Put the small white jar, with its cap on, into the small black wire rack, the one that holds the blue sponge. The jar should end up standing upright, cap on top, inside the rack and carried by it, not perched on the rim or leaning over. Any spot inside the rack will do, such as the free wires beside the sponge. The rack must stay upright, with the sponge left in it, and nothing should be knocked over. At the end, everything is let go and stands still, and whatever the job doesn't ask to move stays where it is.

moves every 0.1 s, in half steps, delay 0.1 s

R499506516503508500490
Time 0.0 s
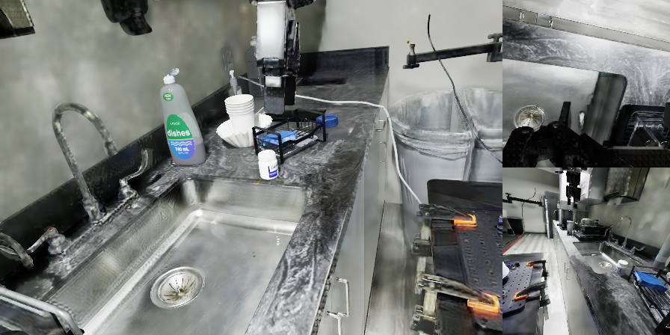C527 R500535339487597478481475405088e627449342

R497514533503514500490
R495522555506524500492
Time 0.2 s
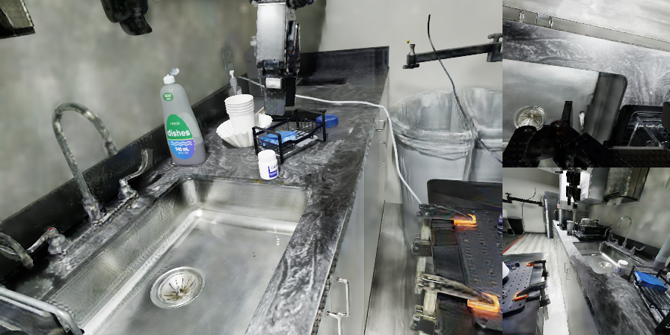C527 R500535339487597478480475405085e627449342

R491528574508532500500
R490536592513538498500
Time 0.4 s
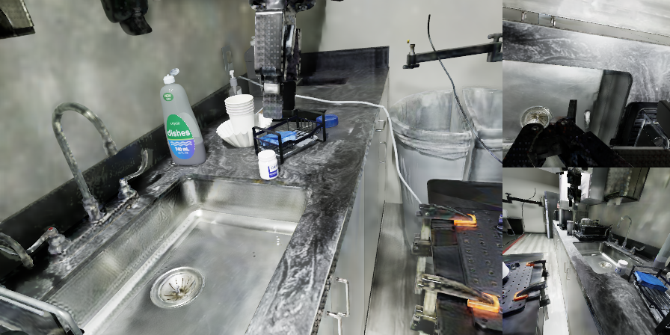C527 R500537343485597479475476406077e626449342

R489540602514544497500
R488544612514548497500
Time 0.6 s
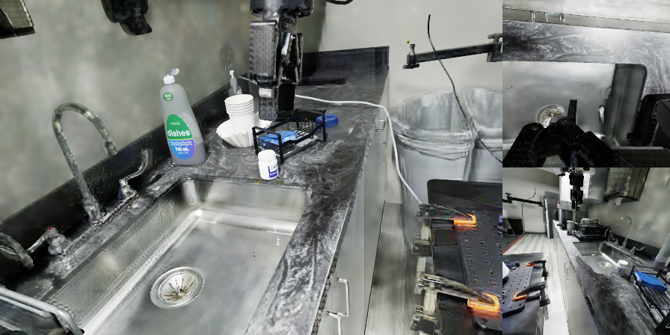C527 R499540350484597483466478408077e625448342

R486548618514552497500
R486550621515554498500
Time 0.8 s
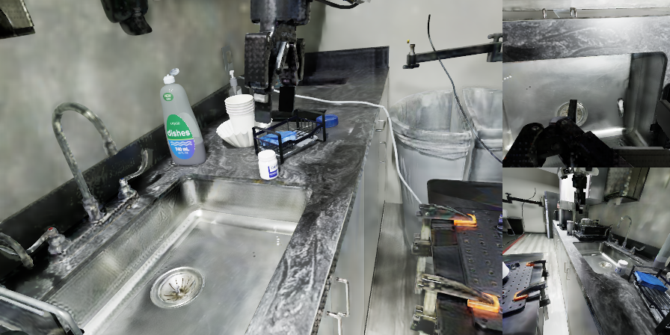C527 R498543358483598487455481413077e623448341

R486550621517556497500
R484550619517556497500
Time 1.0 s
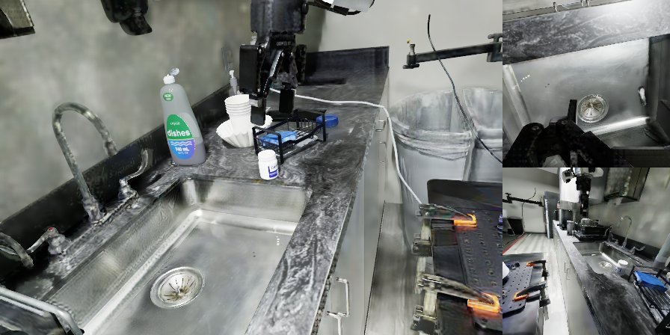C527 R498546367482598493444484419077e620448341

R484550619517556497500
R481550619515556498500
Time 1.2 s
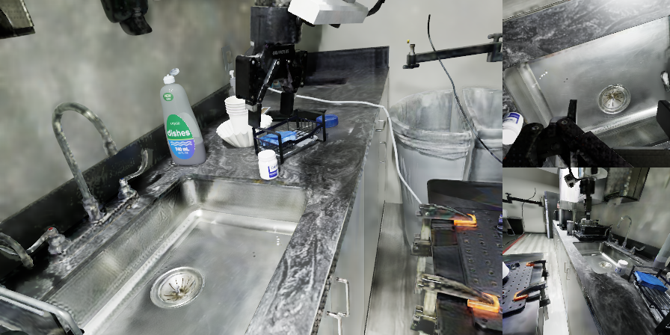C527 R497550376483598499433488427077e617447342

R480548621514554497500
R479546622514554497500
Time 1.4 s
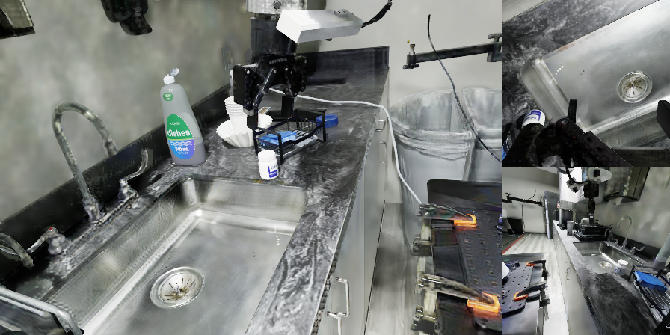C527 R497554384483598505423491436077e612447343

R476546623514554497500
R473546623515556498500
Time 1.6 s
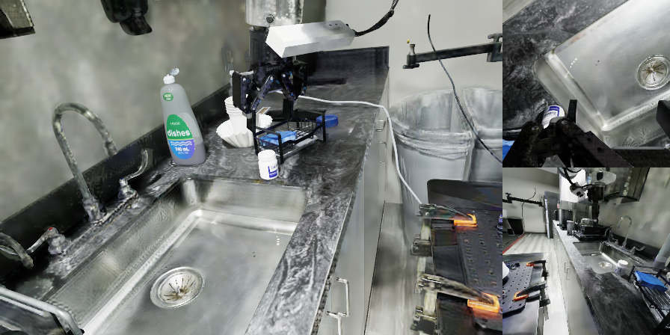C527 R497558393485598511415493447077e608447345

R472548621515556498500
R472550621513556498500
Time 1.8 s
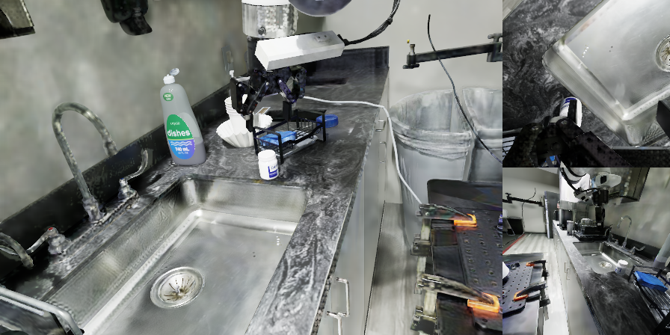C527 R496561402488598516409496459077e602447348

R469552621513554498500
R469554621513554498500
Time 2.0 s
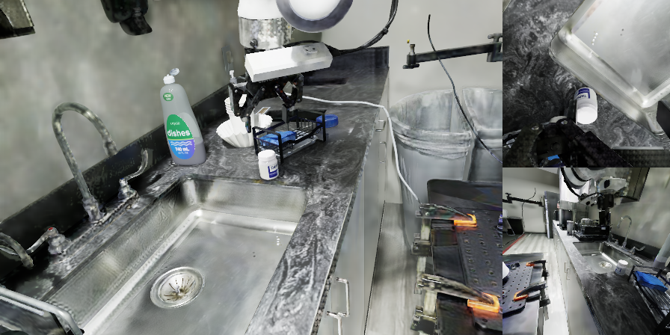C527 R495565410492597521404498472077e597448352

R469556621514554500500
R471554613514550500500
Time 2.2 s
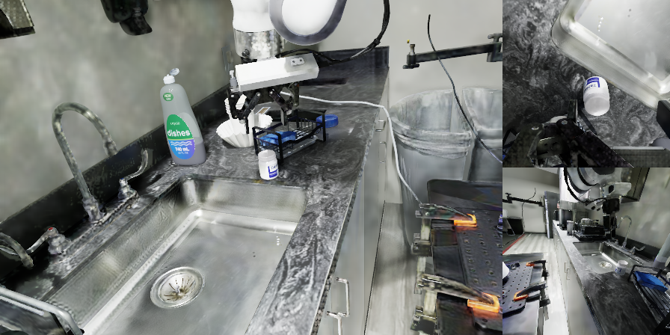C527 R495568416494597524402499481077e593449356

R474550604511546500500
R478544591510540498500
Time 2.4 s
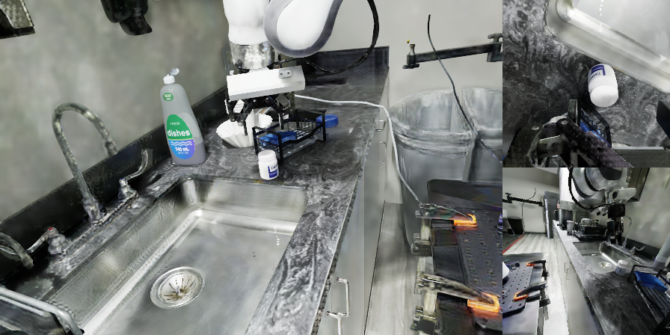C527 R493573426498596528400499497077e586452362

R480536583510536498500
R485528568508530497500
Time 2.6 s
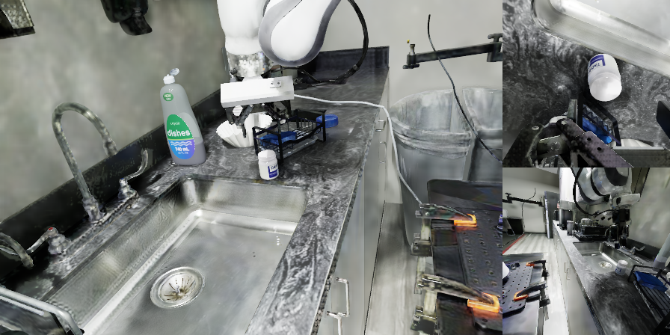C527 R492577432501595530400499506077e582454366

R488520557508526497500
R490512540507518496500
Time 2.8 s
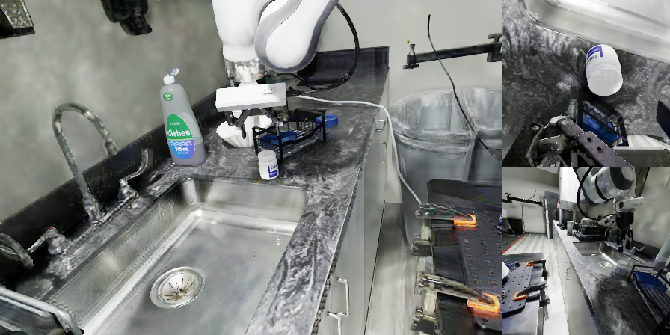C527 R491579435502595531401499512077e580456368

R493506531507514496500
R495500520506508497500
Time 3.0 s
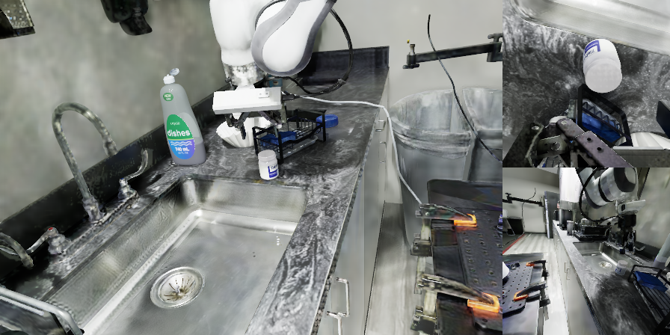C527 R491581439504595531402499517077e577458370

R496496516506506497500
R498494511506504497500
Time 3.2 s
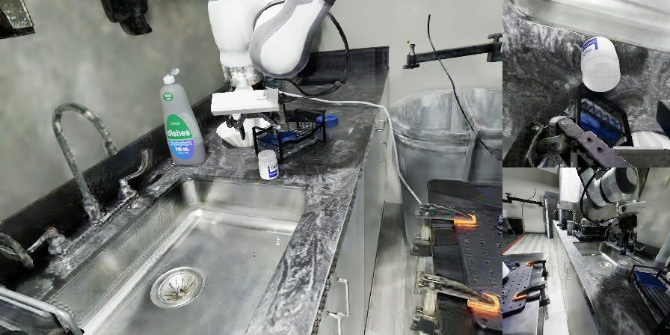C527 R490582439505595532402499519077e576458371

R499492510504504496500
R499492510504504496500
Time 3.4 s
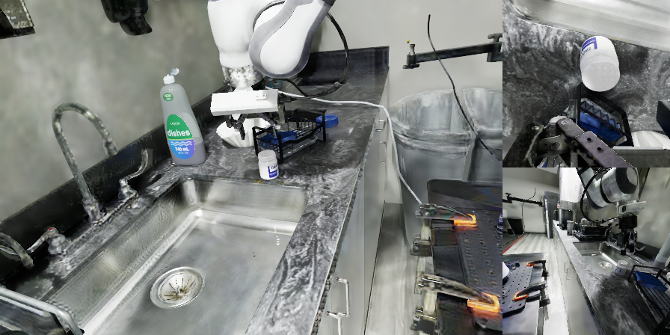C527 R490582440505595532402499519077e576458371

R500492508504504496500
R499494507
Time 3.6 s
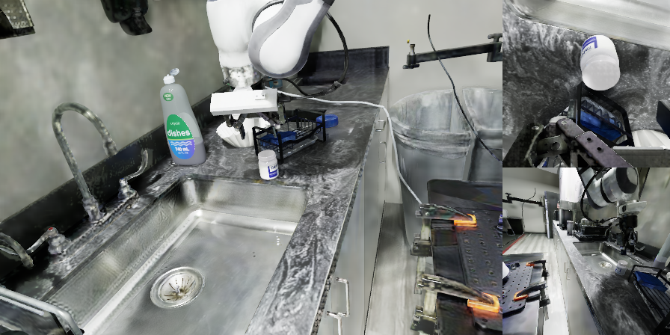C527 R490581440506594532402499520077e576458371

R499498504
hold
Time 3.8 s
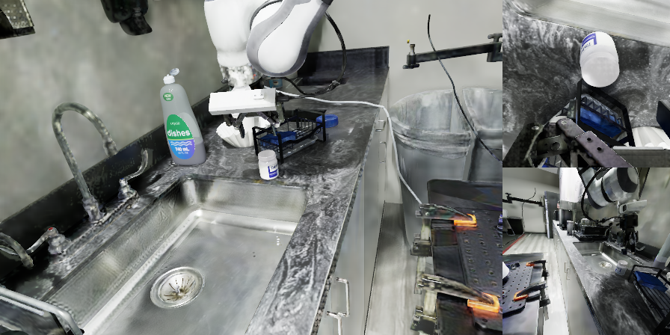C527 R490581441507594533402500520077e576459371

hold
hold
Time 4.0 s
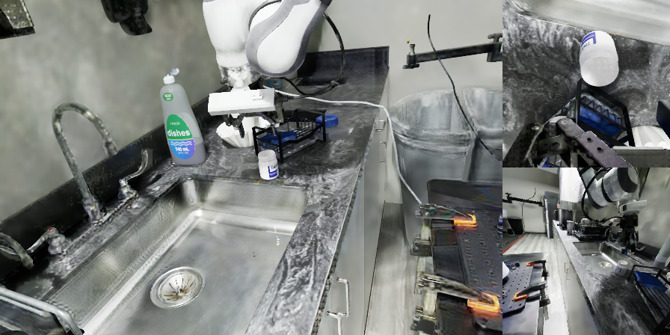C527 R490581441507594534402500521077e575459371

hold
hold
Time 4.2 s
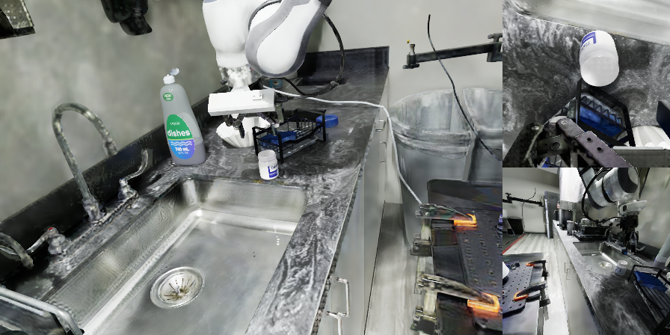C527 R490581441507594534402500521077e575459371

hold
R510528495
R518550489
R519558488
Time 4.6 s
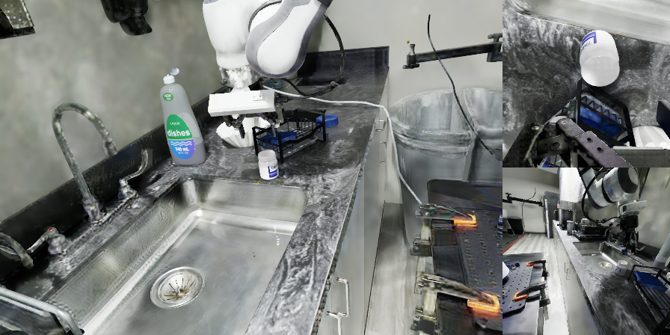C527 R491582441508594534402501521077e575459371

R514564485
R508558488
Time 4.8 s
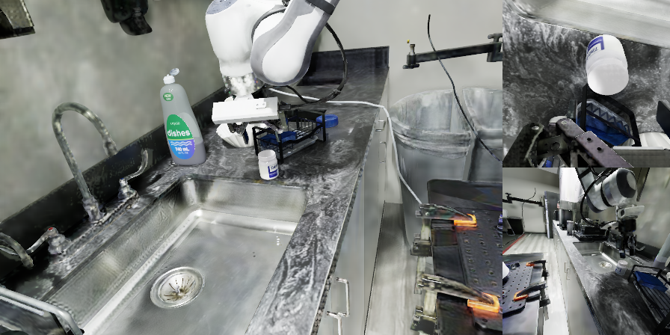C527 R492586441509594534402502521077e574460372

R503552491499498504500
R501544493499498507500
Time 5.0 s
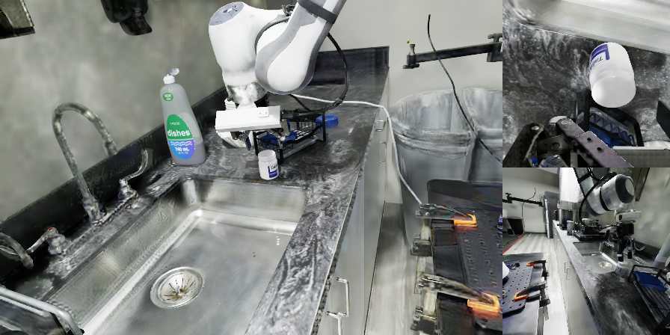C527 R493589440509594534402502521077e573461372

R501536493499498507500
R501530493499498504500
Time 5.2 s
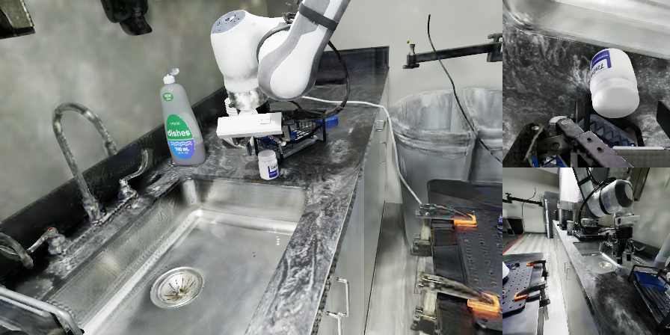C527 R493594440509594534402502521077e571462374

R501524493
R498522493
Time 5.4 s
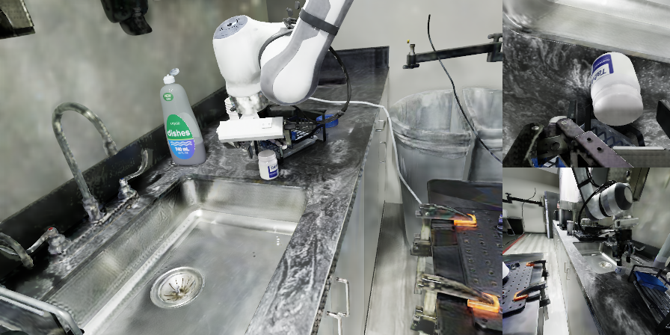C527 R493596440509594534402502521077e570463374

R497522494500498506500
R497522494500498506500
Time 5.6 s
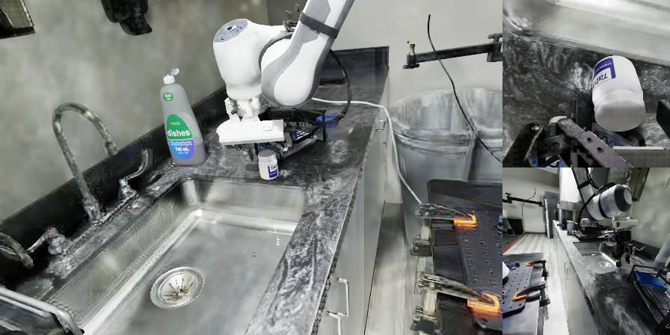C527 R494597440509594534402502521077e569464374

R497518494499498507500
R497512494
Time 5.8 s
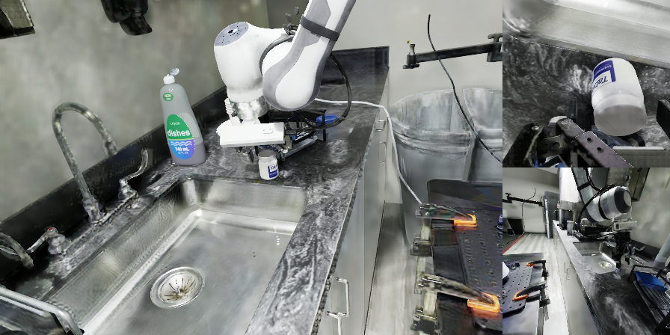C527 R493598440509594534402502521077e569464375

R497508494
R500504494
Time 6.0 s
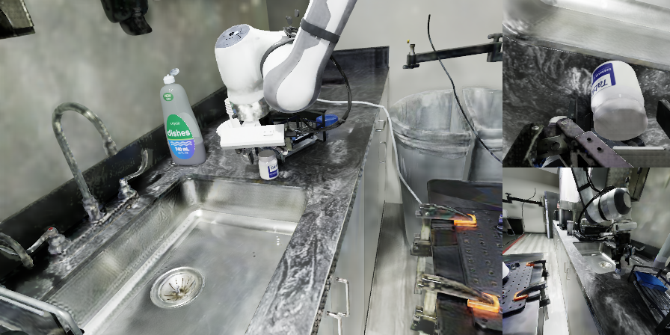C527 R493599440509594534402502521077e568464375

R500502494
R500502494
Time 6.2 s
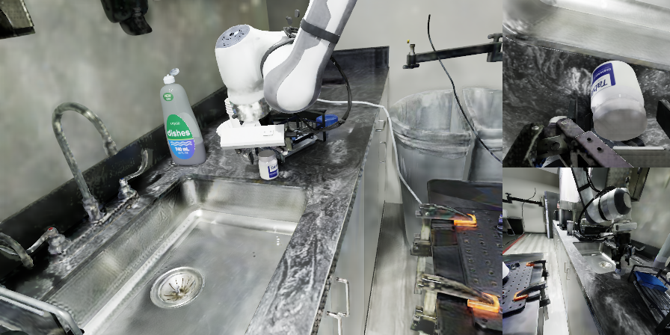C527 R493599440508594534402501521077e568465375

R501502493
R503502494
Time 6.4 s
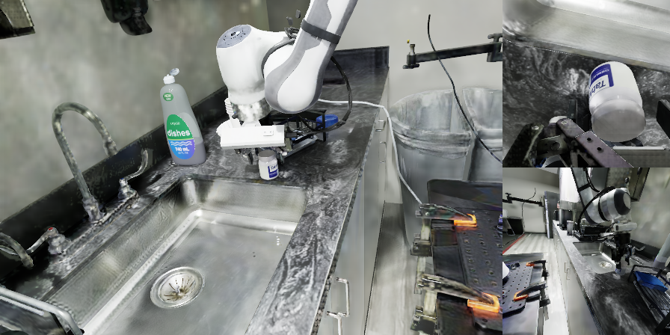C527 R493600440507594534402500520077e568465375

R504500496
R504496498
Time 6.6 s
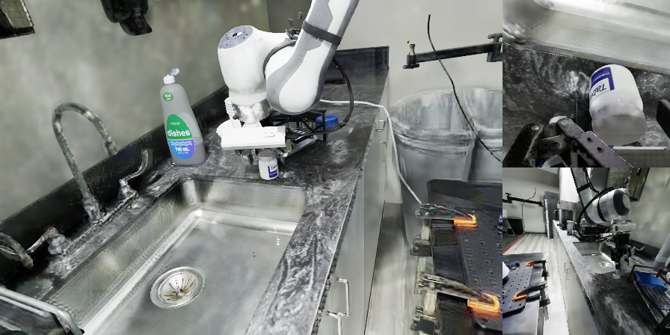C527 R493600439506594534402499520077e568465375

R503496500
R501494501
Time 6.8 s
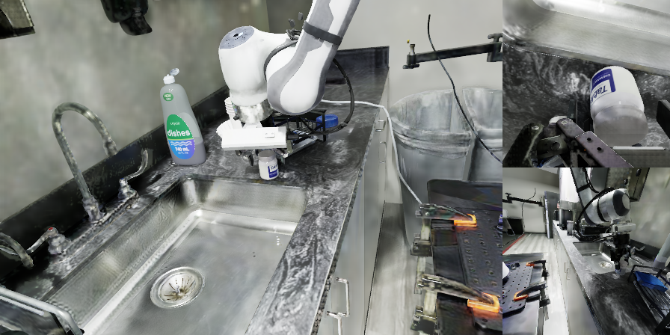C527 R493600439506594533402499520077e569464375

R501494501
R503494500
R503496500
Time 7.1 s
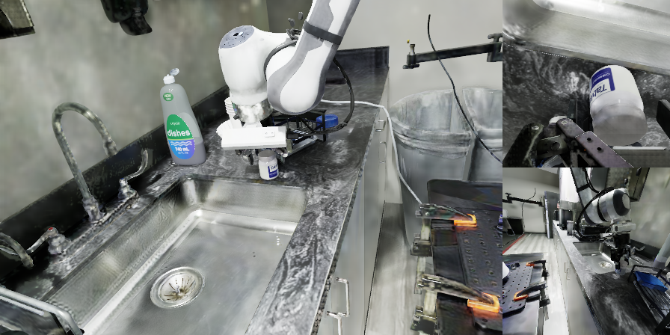C527 R493600439506594534402499520077e569464375

hold
hold
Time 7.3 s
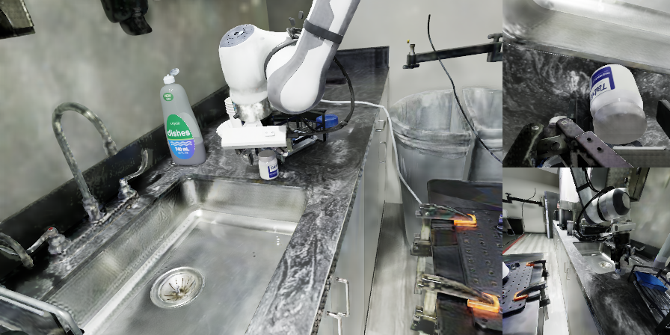C527 R493600439506594534402499520077e569464375

hold
hold
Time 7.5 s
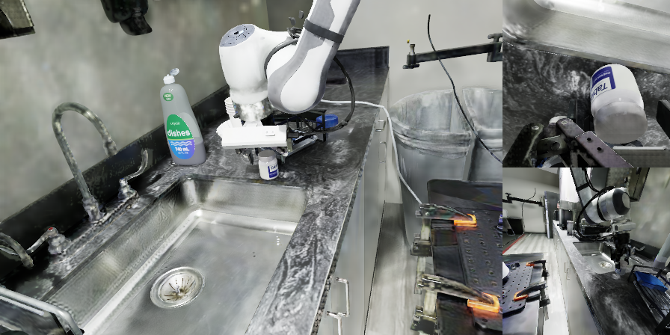C527 R493599439506594534402499520077e569464375

hold
R500502500500500497460
R500502500500500497460
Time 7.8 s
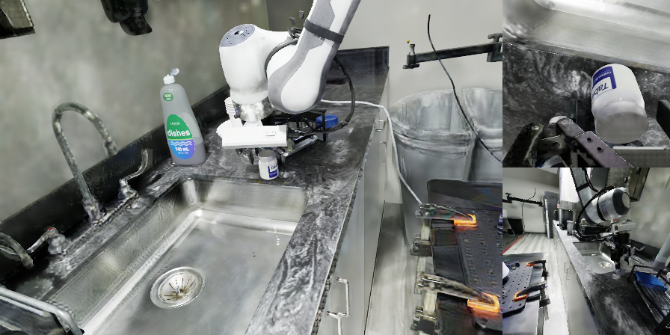C527 R493599439506594534402499520075e569464375

R500502500500500497460
R500502500500500497460
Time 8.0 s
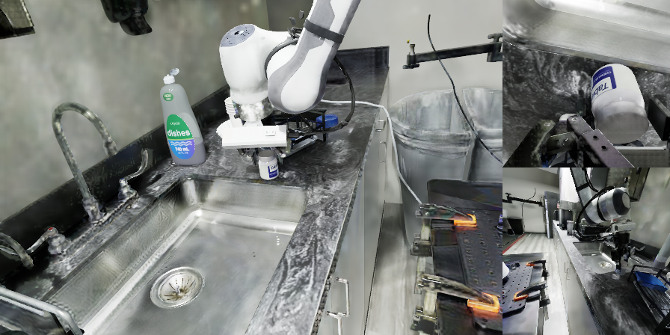C527 R493599439506594534402499520058e569464375

R499502499500500497460
R497502500500500500460
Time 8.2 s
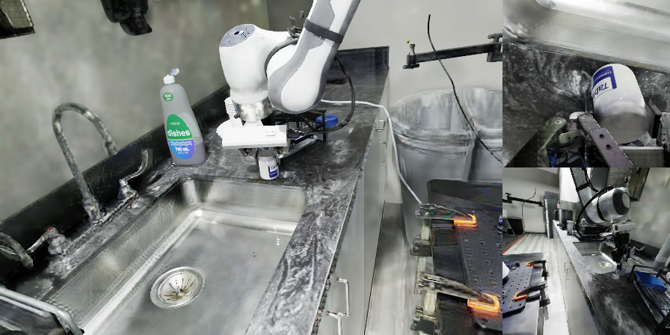C527 R493599439506594534402499520049e569464375

R497480500500500500460
R497460500500500500460
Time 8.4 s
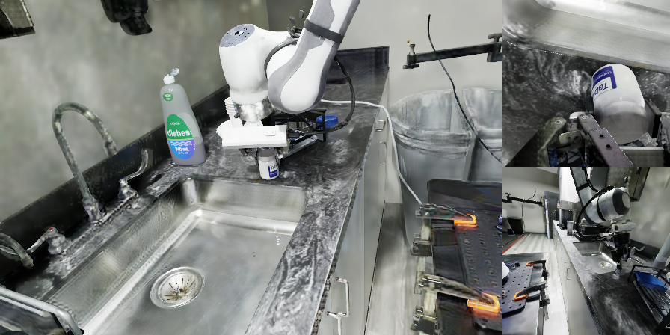C527 R493599439506594534402499520048e569464375

R497422500
R496390499
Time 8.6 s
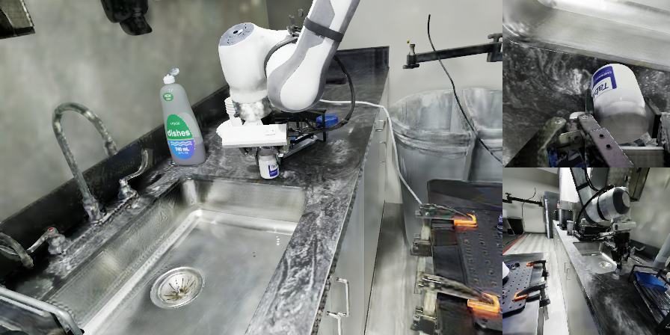C527 R494598439507594534402500520048e570463374

R499362501
R504346504
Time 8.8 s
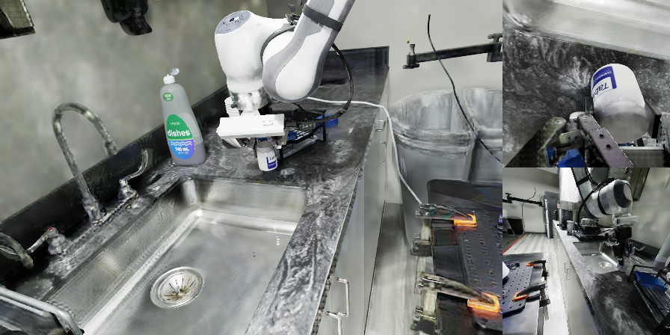C527 R493591440507593535402500521048e573461372

R519372526
R533406547
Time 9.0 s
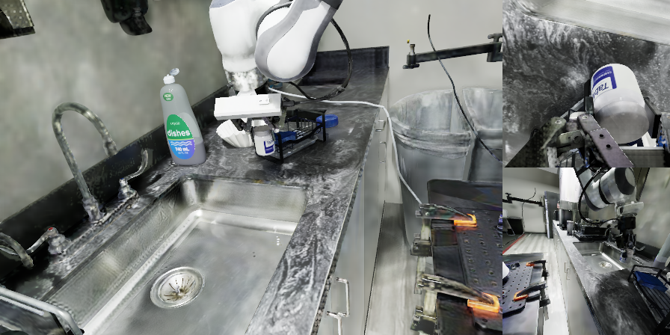C527 R493580441507593535402500521048e577457369

R540440559
R545474572
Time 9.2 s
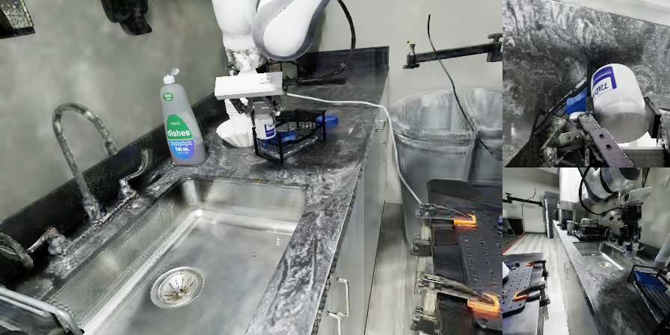C527 R496572444507593536402499521048e581455367

R545490578
R542498581
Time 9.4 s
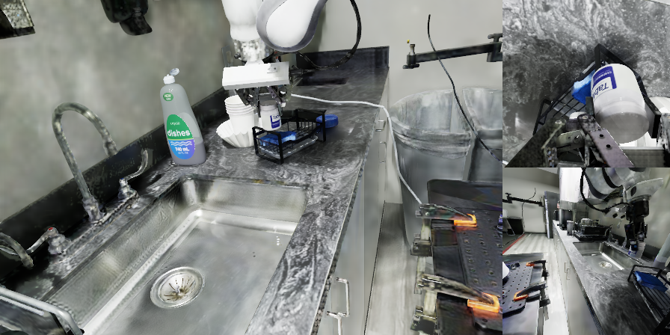C527 R500570450508593535402500521048e583455368

R522498559
R516500562496496504490
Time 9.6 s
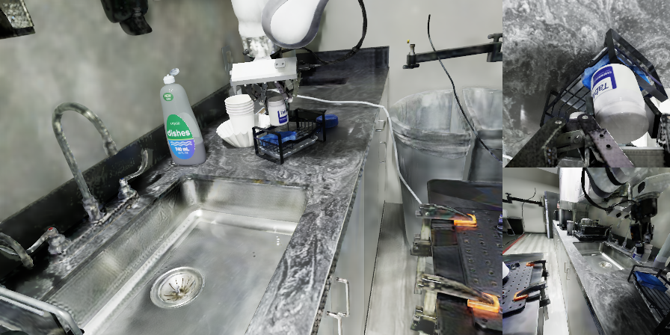C527 R505569455509593535402502522048e584455369

R515502569497496506490
R520504581497496506490
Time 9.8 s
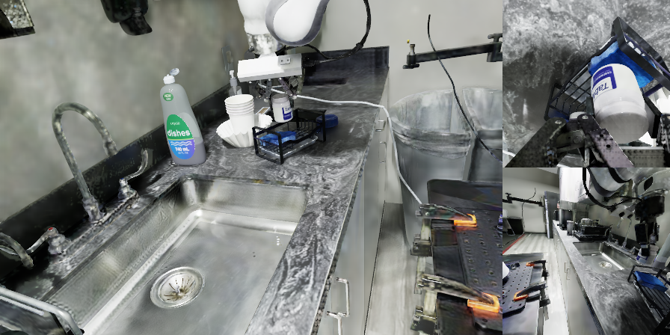C527 R508569459510593534402502522048e584455370

R512506569497498506490
R514506573497498506490
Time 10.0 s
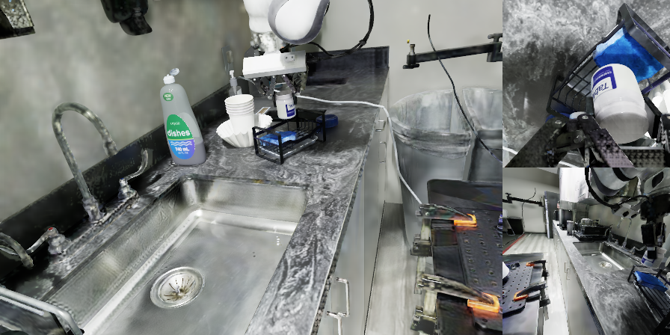C527 R511569464510593534402502521048e585455371

R514506576497496506490
R517506579499496507490
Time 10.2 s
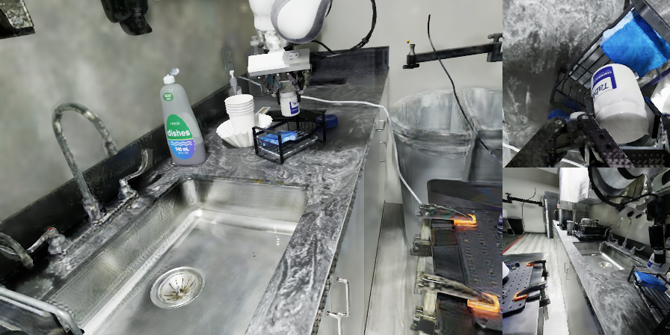C527 R513569468510594534402502522048e585456373

R512504572499496507490
R506516561499498507490
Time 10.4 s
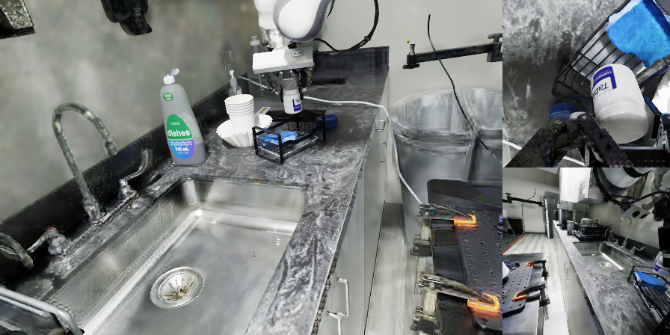C527 R516569473510594534402502522048e585456374

R499524548500498506490
R494530541500496506490
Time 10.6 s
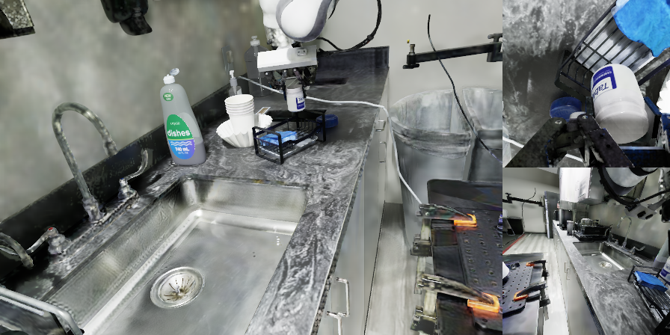C527 R518570476510594534402502522048e584457376

R493530537500496506490
R493526537500496506490
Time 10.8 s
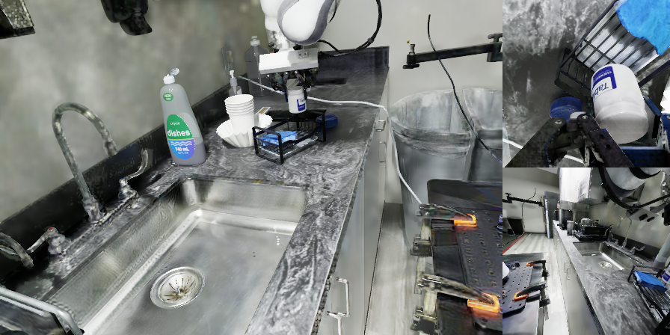C527 R519572478510594534402502522048e584458377

R490516531500496506490
R488514527500496506490
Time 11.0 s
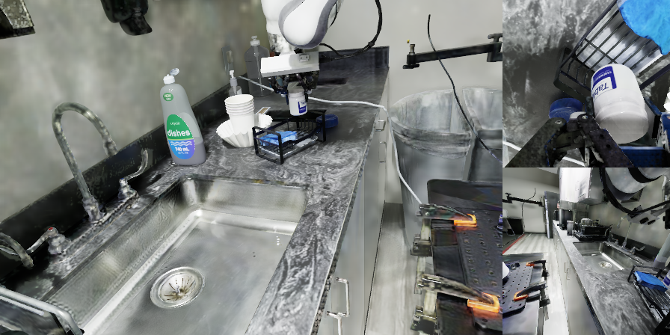C527 R520574479510594533402502522048e583459378

R485514522500498506490
R485518519500498506490
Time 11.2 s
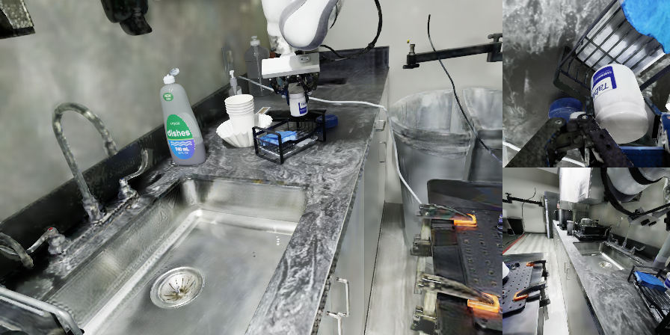C527 R520575480510594533402502521048e583459379

R485520519500498506490
R485518519500498506490
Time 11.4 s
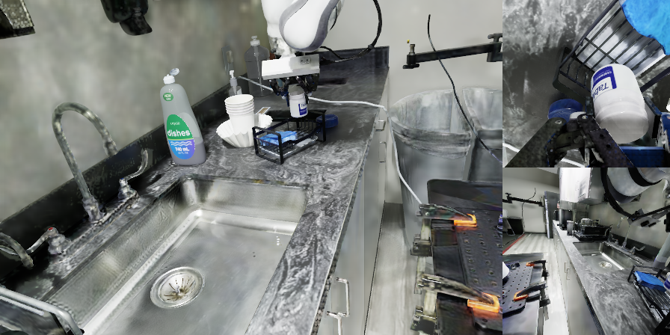C527 R520576480510594533402503521048e582459379

R486514517500498506490
R486508517502498507490
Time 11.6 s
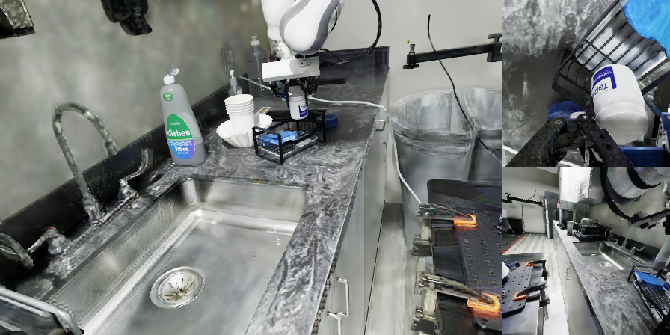C527 R520577480510594533402503521048e582460380

R486504517502498507490
R486502517502498507490
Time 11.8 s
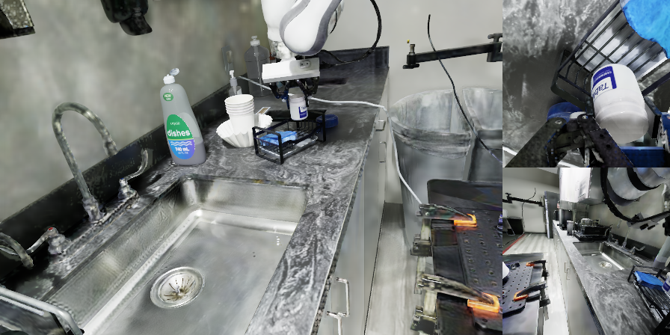C527 R520577480510594533402503521048e582460380

R488502516500498506490
R488502516500498506490
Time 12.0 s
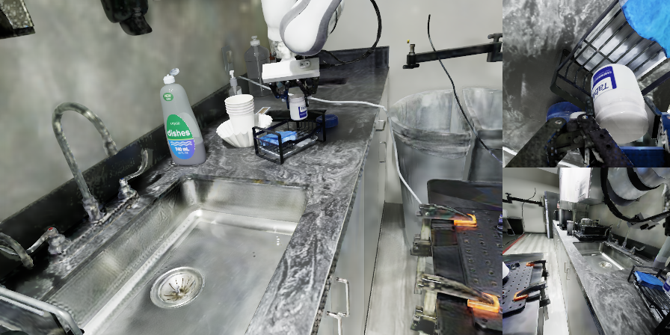C527 R520577480509594533402502521048e582460380

R489502515
R492502512
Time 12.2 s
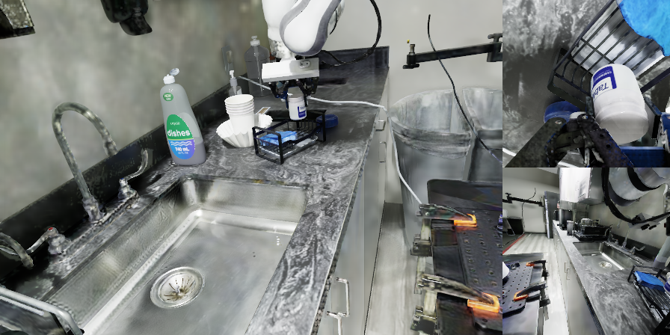C527 R519577481508594533402501521048e581460380

R495502506
R496502502
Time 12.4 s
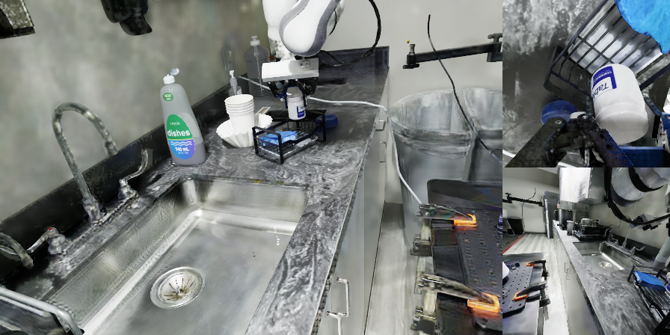C527 R519578482507594533402500520048e581461381

hold
hold
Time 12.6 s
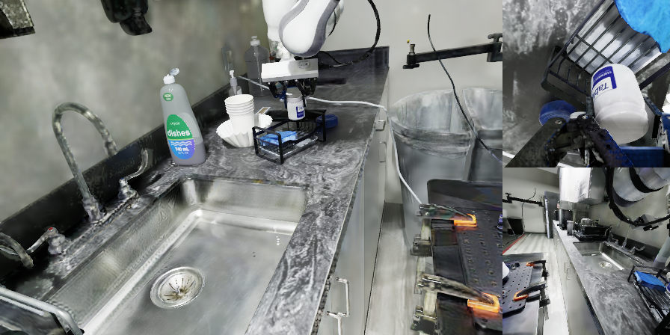C527 R518578483507594533402500520048e581461381

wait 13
R503520497
R504538496
R504550496
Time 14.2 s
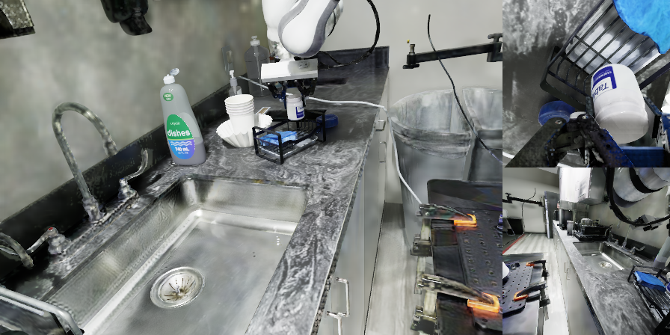C527 R518578482507594533402500520048e580461381

R503554497
R503550500
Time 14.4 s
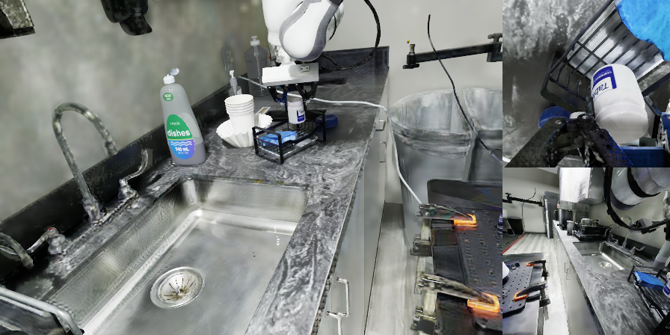C527 R518581481507594532402500519048e580462382

R501538501
R500530503
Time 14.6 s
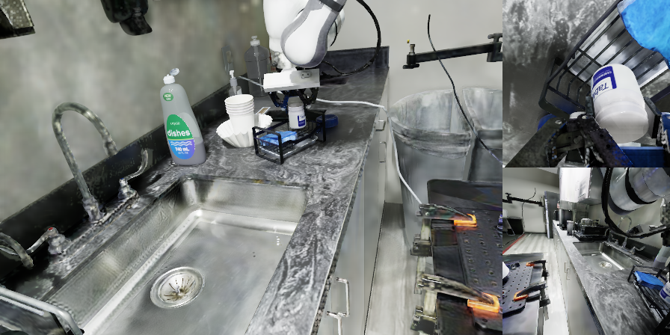C527 R518585481507595532402501519048e579463383

R500524503
R500524503
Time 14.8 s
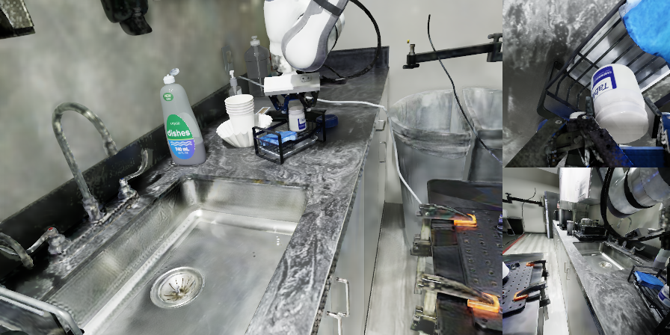C527 R518587481507595532402501519048e578464384

R502524504
R502526504
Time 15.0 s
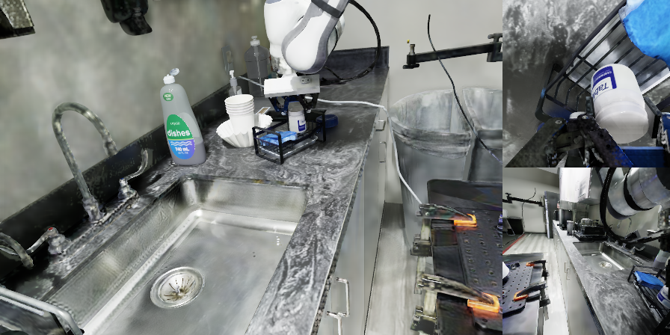C527 R518588481507595531402500519048e578464384

R502522504
R502516504
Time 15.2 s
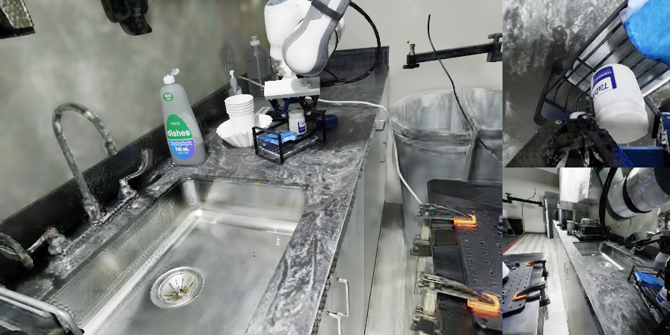C527 R518589481506595531402500519048e577464384

R502512504
R503508506
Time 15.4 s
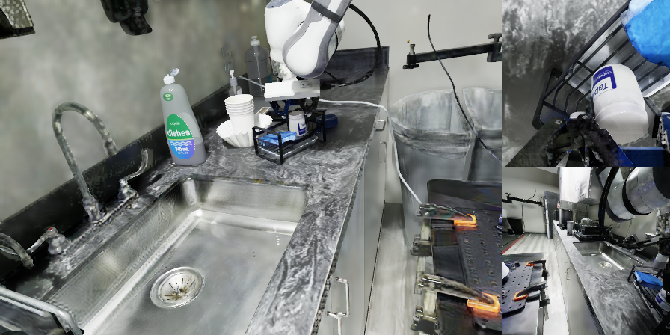C527 R518590481506595531402500520048e577465385

R502506504
R501504501
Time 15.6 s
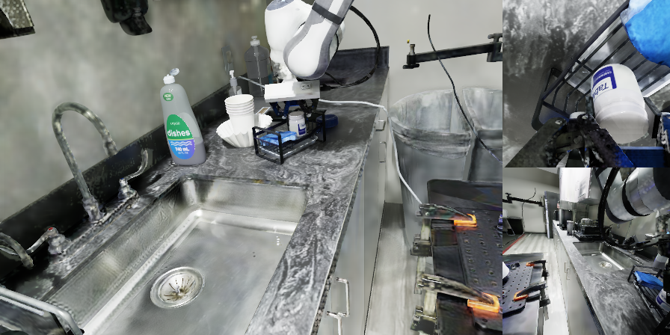C527 R518591481507594533402500520048e576465385

hold
R501502499500500500514
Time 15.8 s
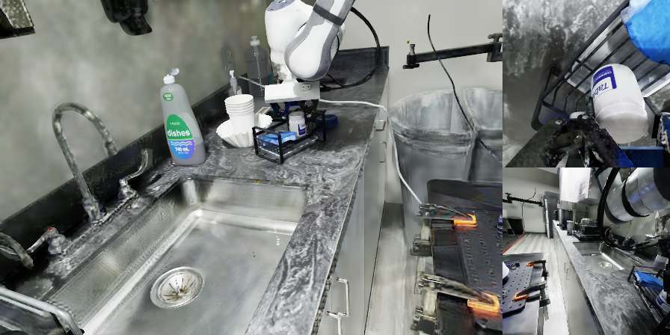C527 R518591482507594533402500520048e576465385

R501502499500500500514
R501502499500500500514
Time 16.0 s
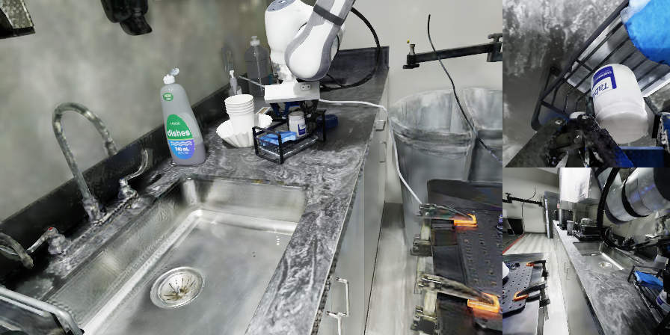C527 R518591482507594533402500520051e576465385

R501500499500500500507
R500484494
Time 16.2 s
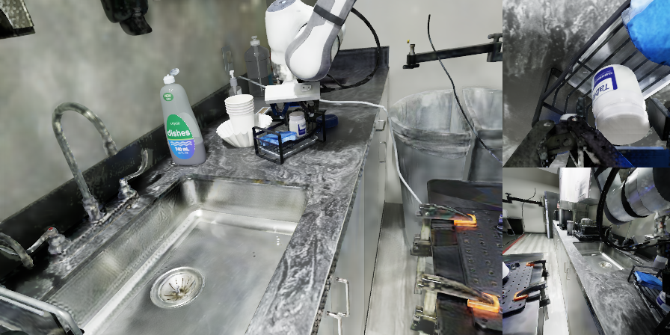C527 R519591481507594533402500520063e576465385

R498470490
R496440480
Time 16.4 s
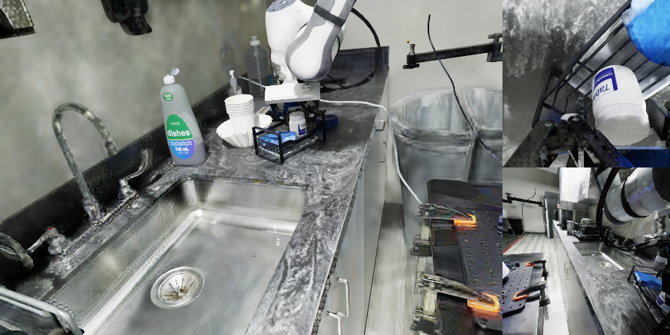C527 R518591481507594533402500520062e576465385

R496412469
R500392459
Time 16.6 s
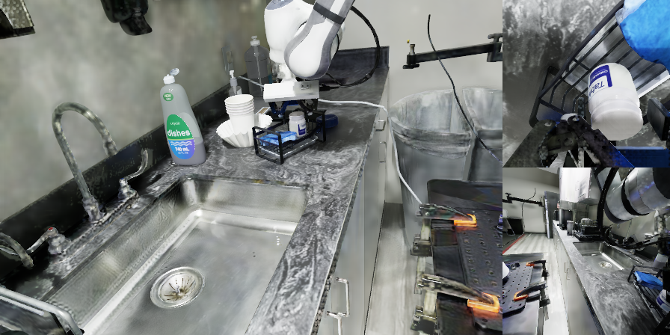C527 R517590481506594534402499520062e577465384

R503384450
R507400452496502499526
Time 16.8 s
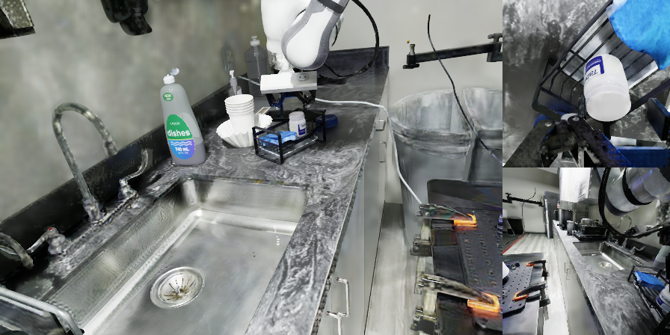C527 R516581480506593535402499519062e579462381

R508422453496502499526
R510454463493502499523
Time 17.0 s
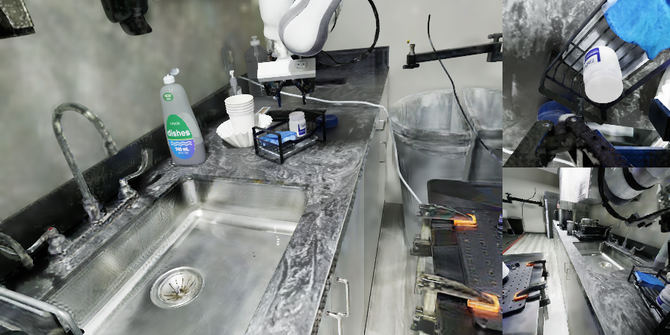C527 R516574478506593536402499520070e582459377

R510478469493502499513
R509492476493502499500
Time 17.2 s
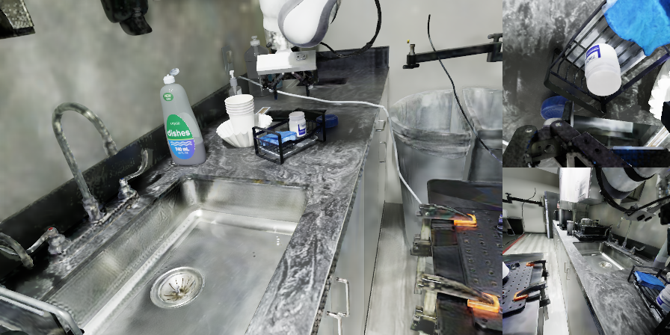C527 R516570477506593537402499520086e583457375

R508496480493500499500
R505494483493500499500
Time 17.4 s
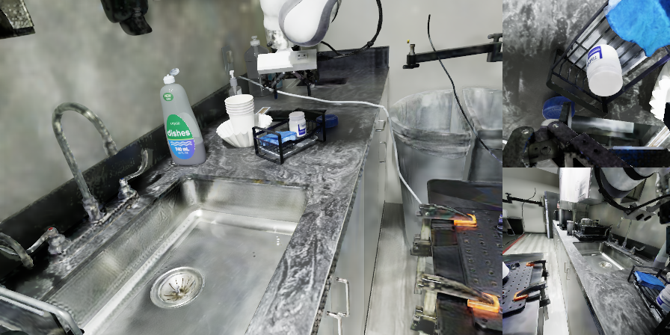C527 R516570476506593536402499520088e584457375

R504492484493500499500
R502492486
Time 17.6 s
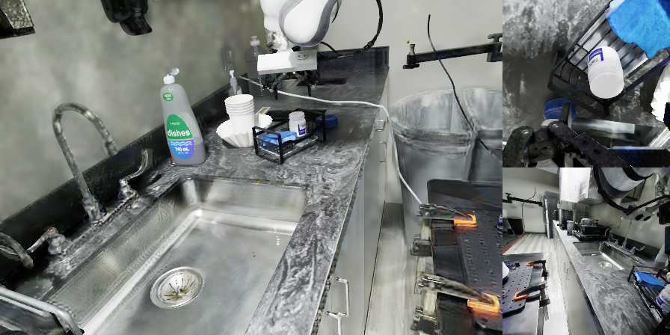C527 R517571475507593535402499521088e584457375

R503492491
R504494496
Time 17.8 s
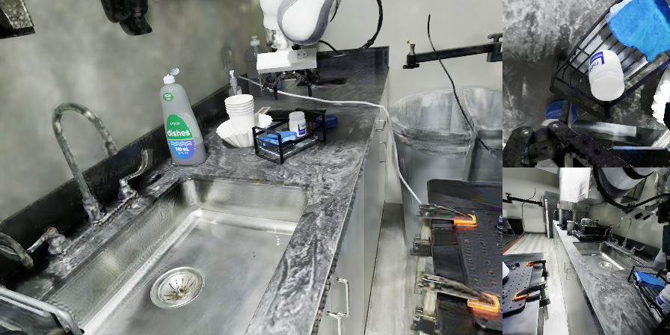C527 R517570474507594534402500521088e584456374

R503498500
hold
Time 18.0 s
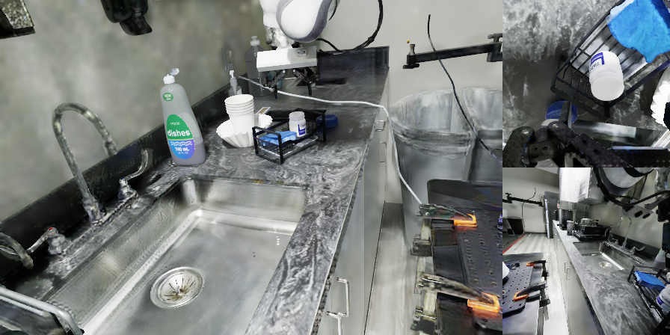C527 R517569474507594533402500520088e585456374

R501504501
hold
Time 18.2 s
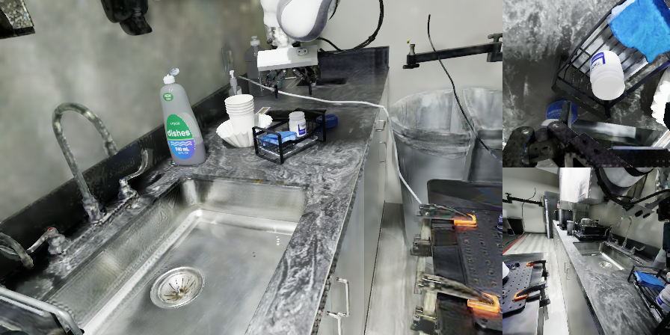C527 R517569474507594533402500520088e585456374

hold
hold
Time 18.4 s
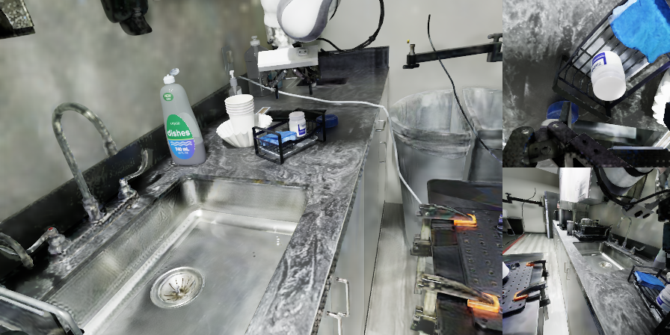C527 R517569474507594533402500520088e585456374

hold
hold
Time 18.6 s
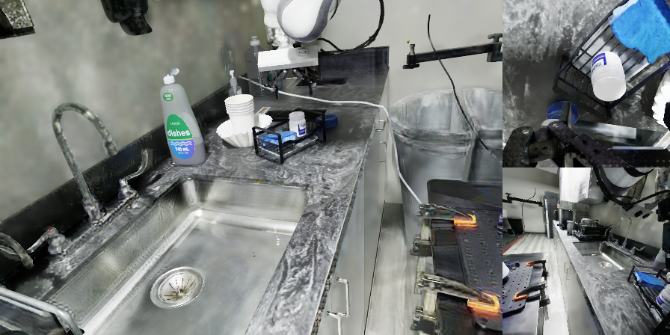C527 R517569474507594533402500520088e585456374

hold
hold
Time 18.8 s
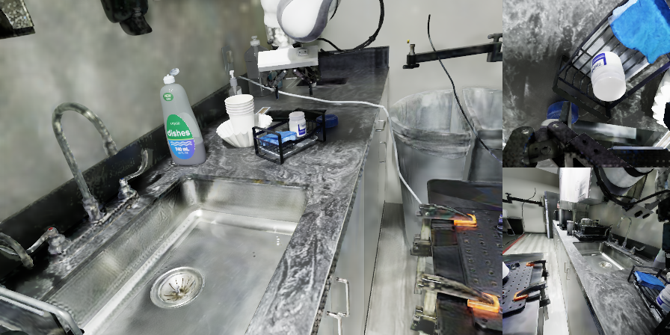C527 R517569474507594533402500520088e585456374

hold
hold
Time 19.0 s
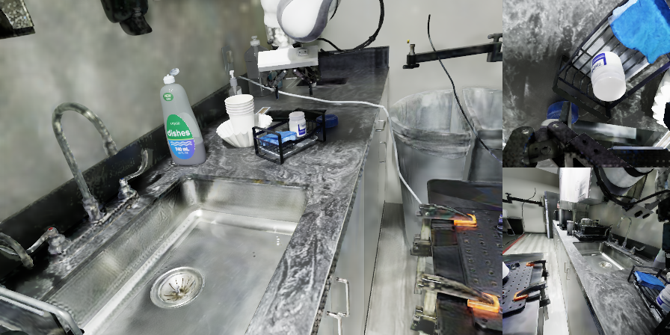C527 R517569474507594533402500520088e585456374

hold
hold
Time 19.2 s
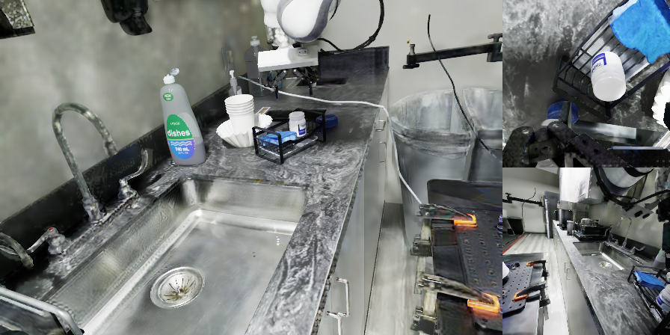C527 R517569474507594533402500520088e585456374

hold
hold
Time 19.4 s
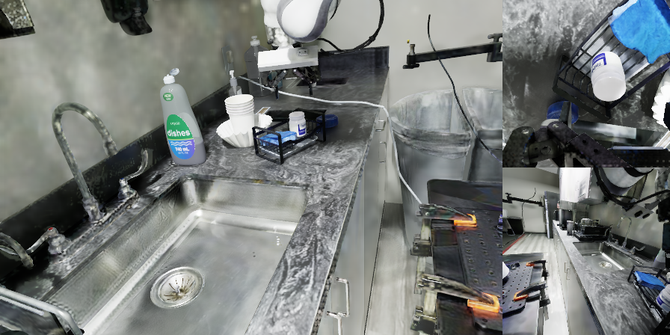C527 R517569474507594533402500520088e585456374

done
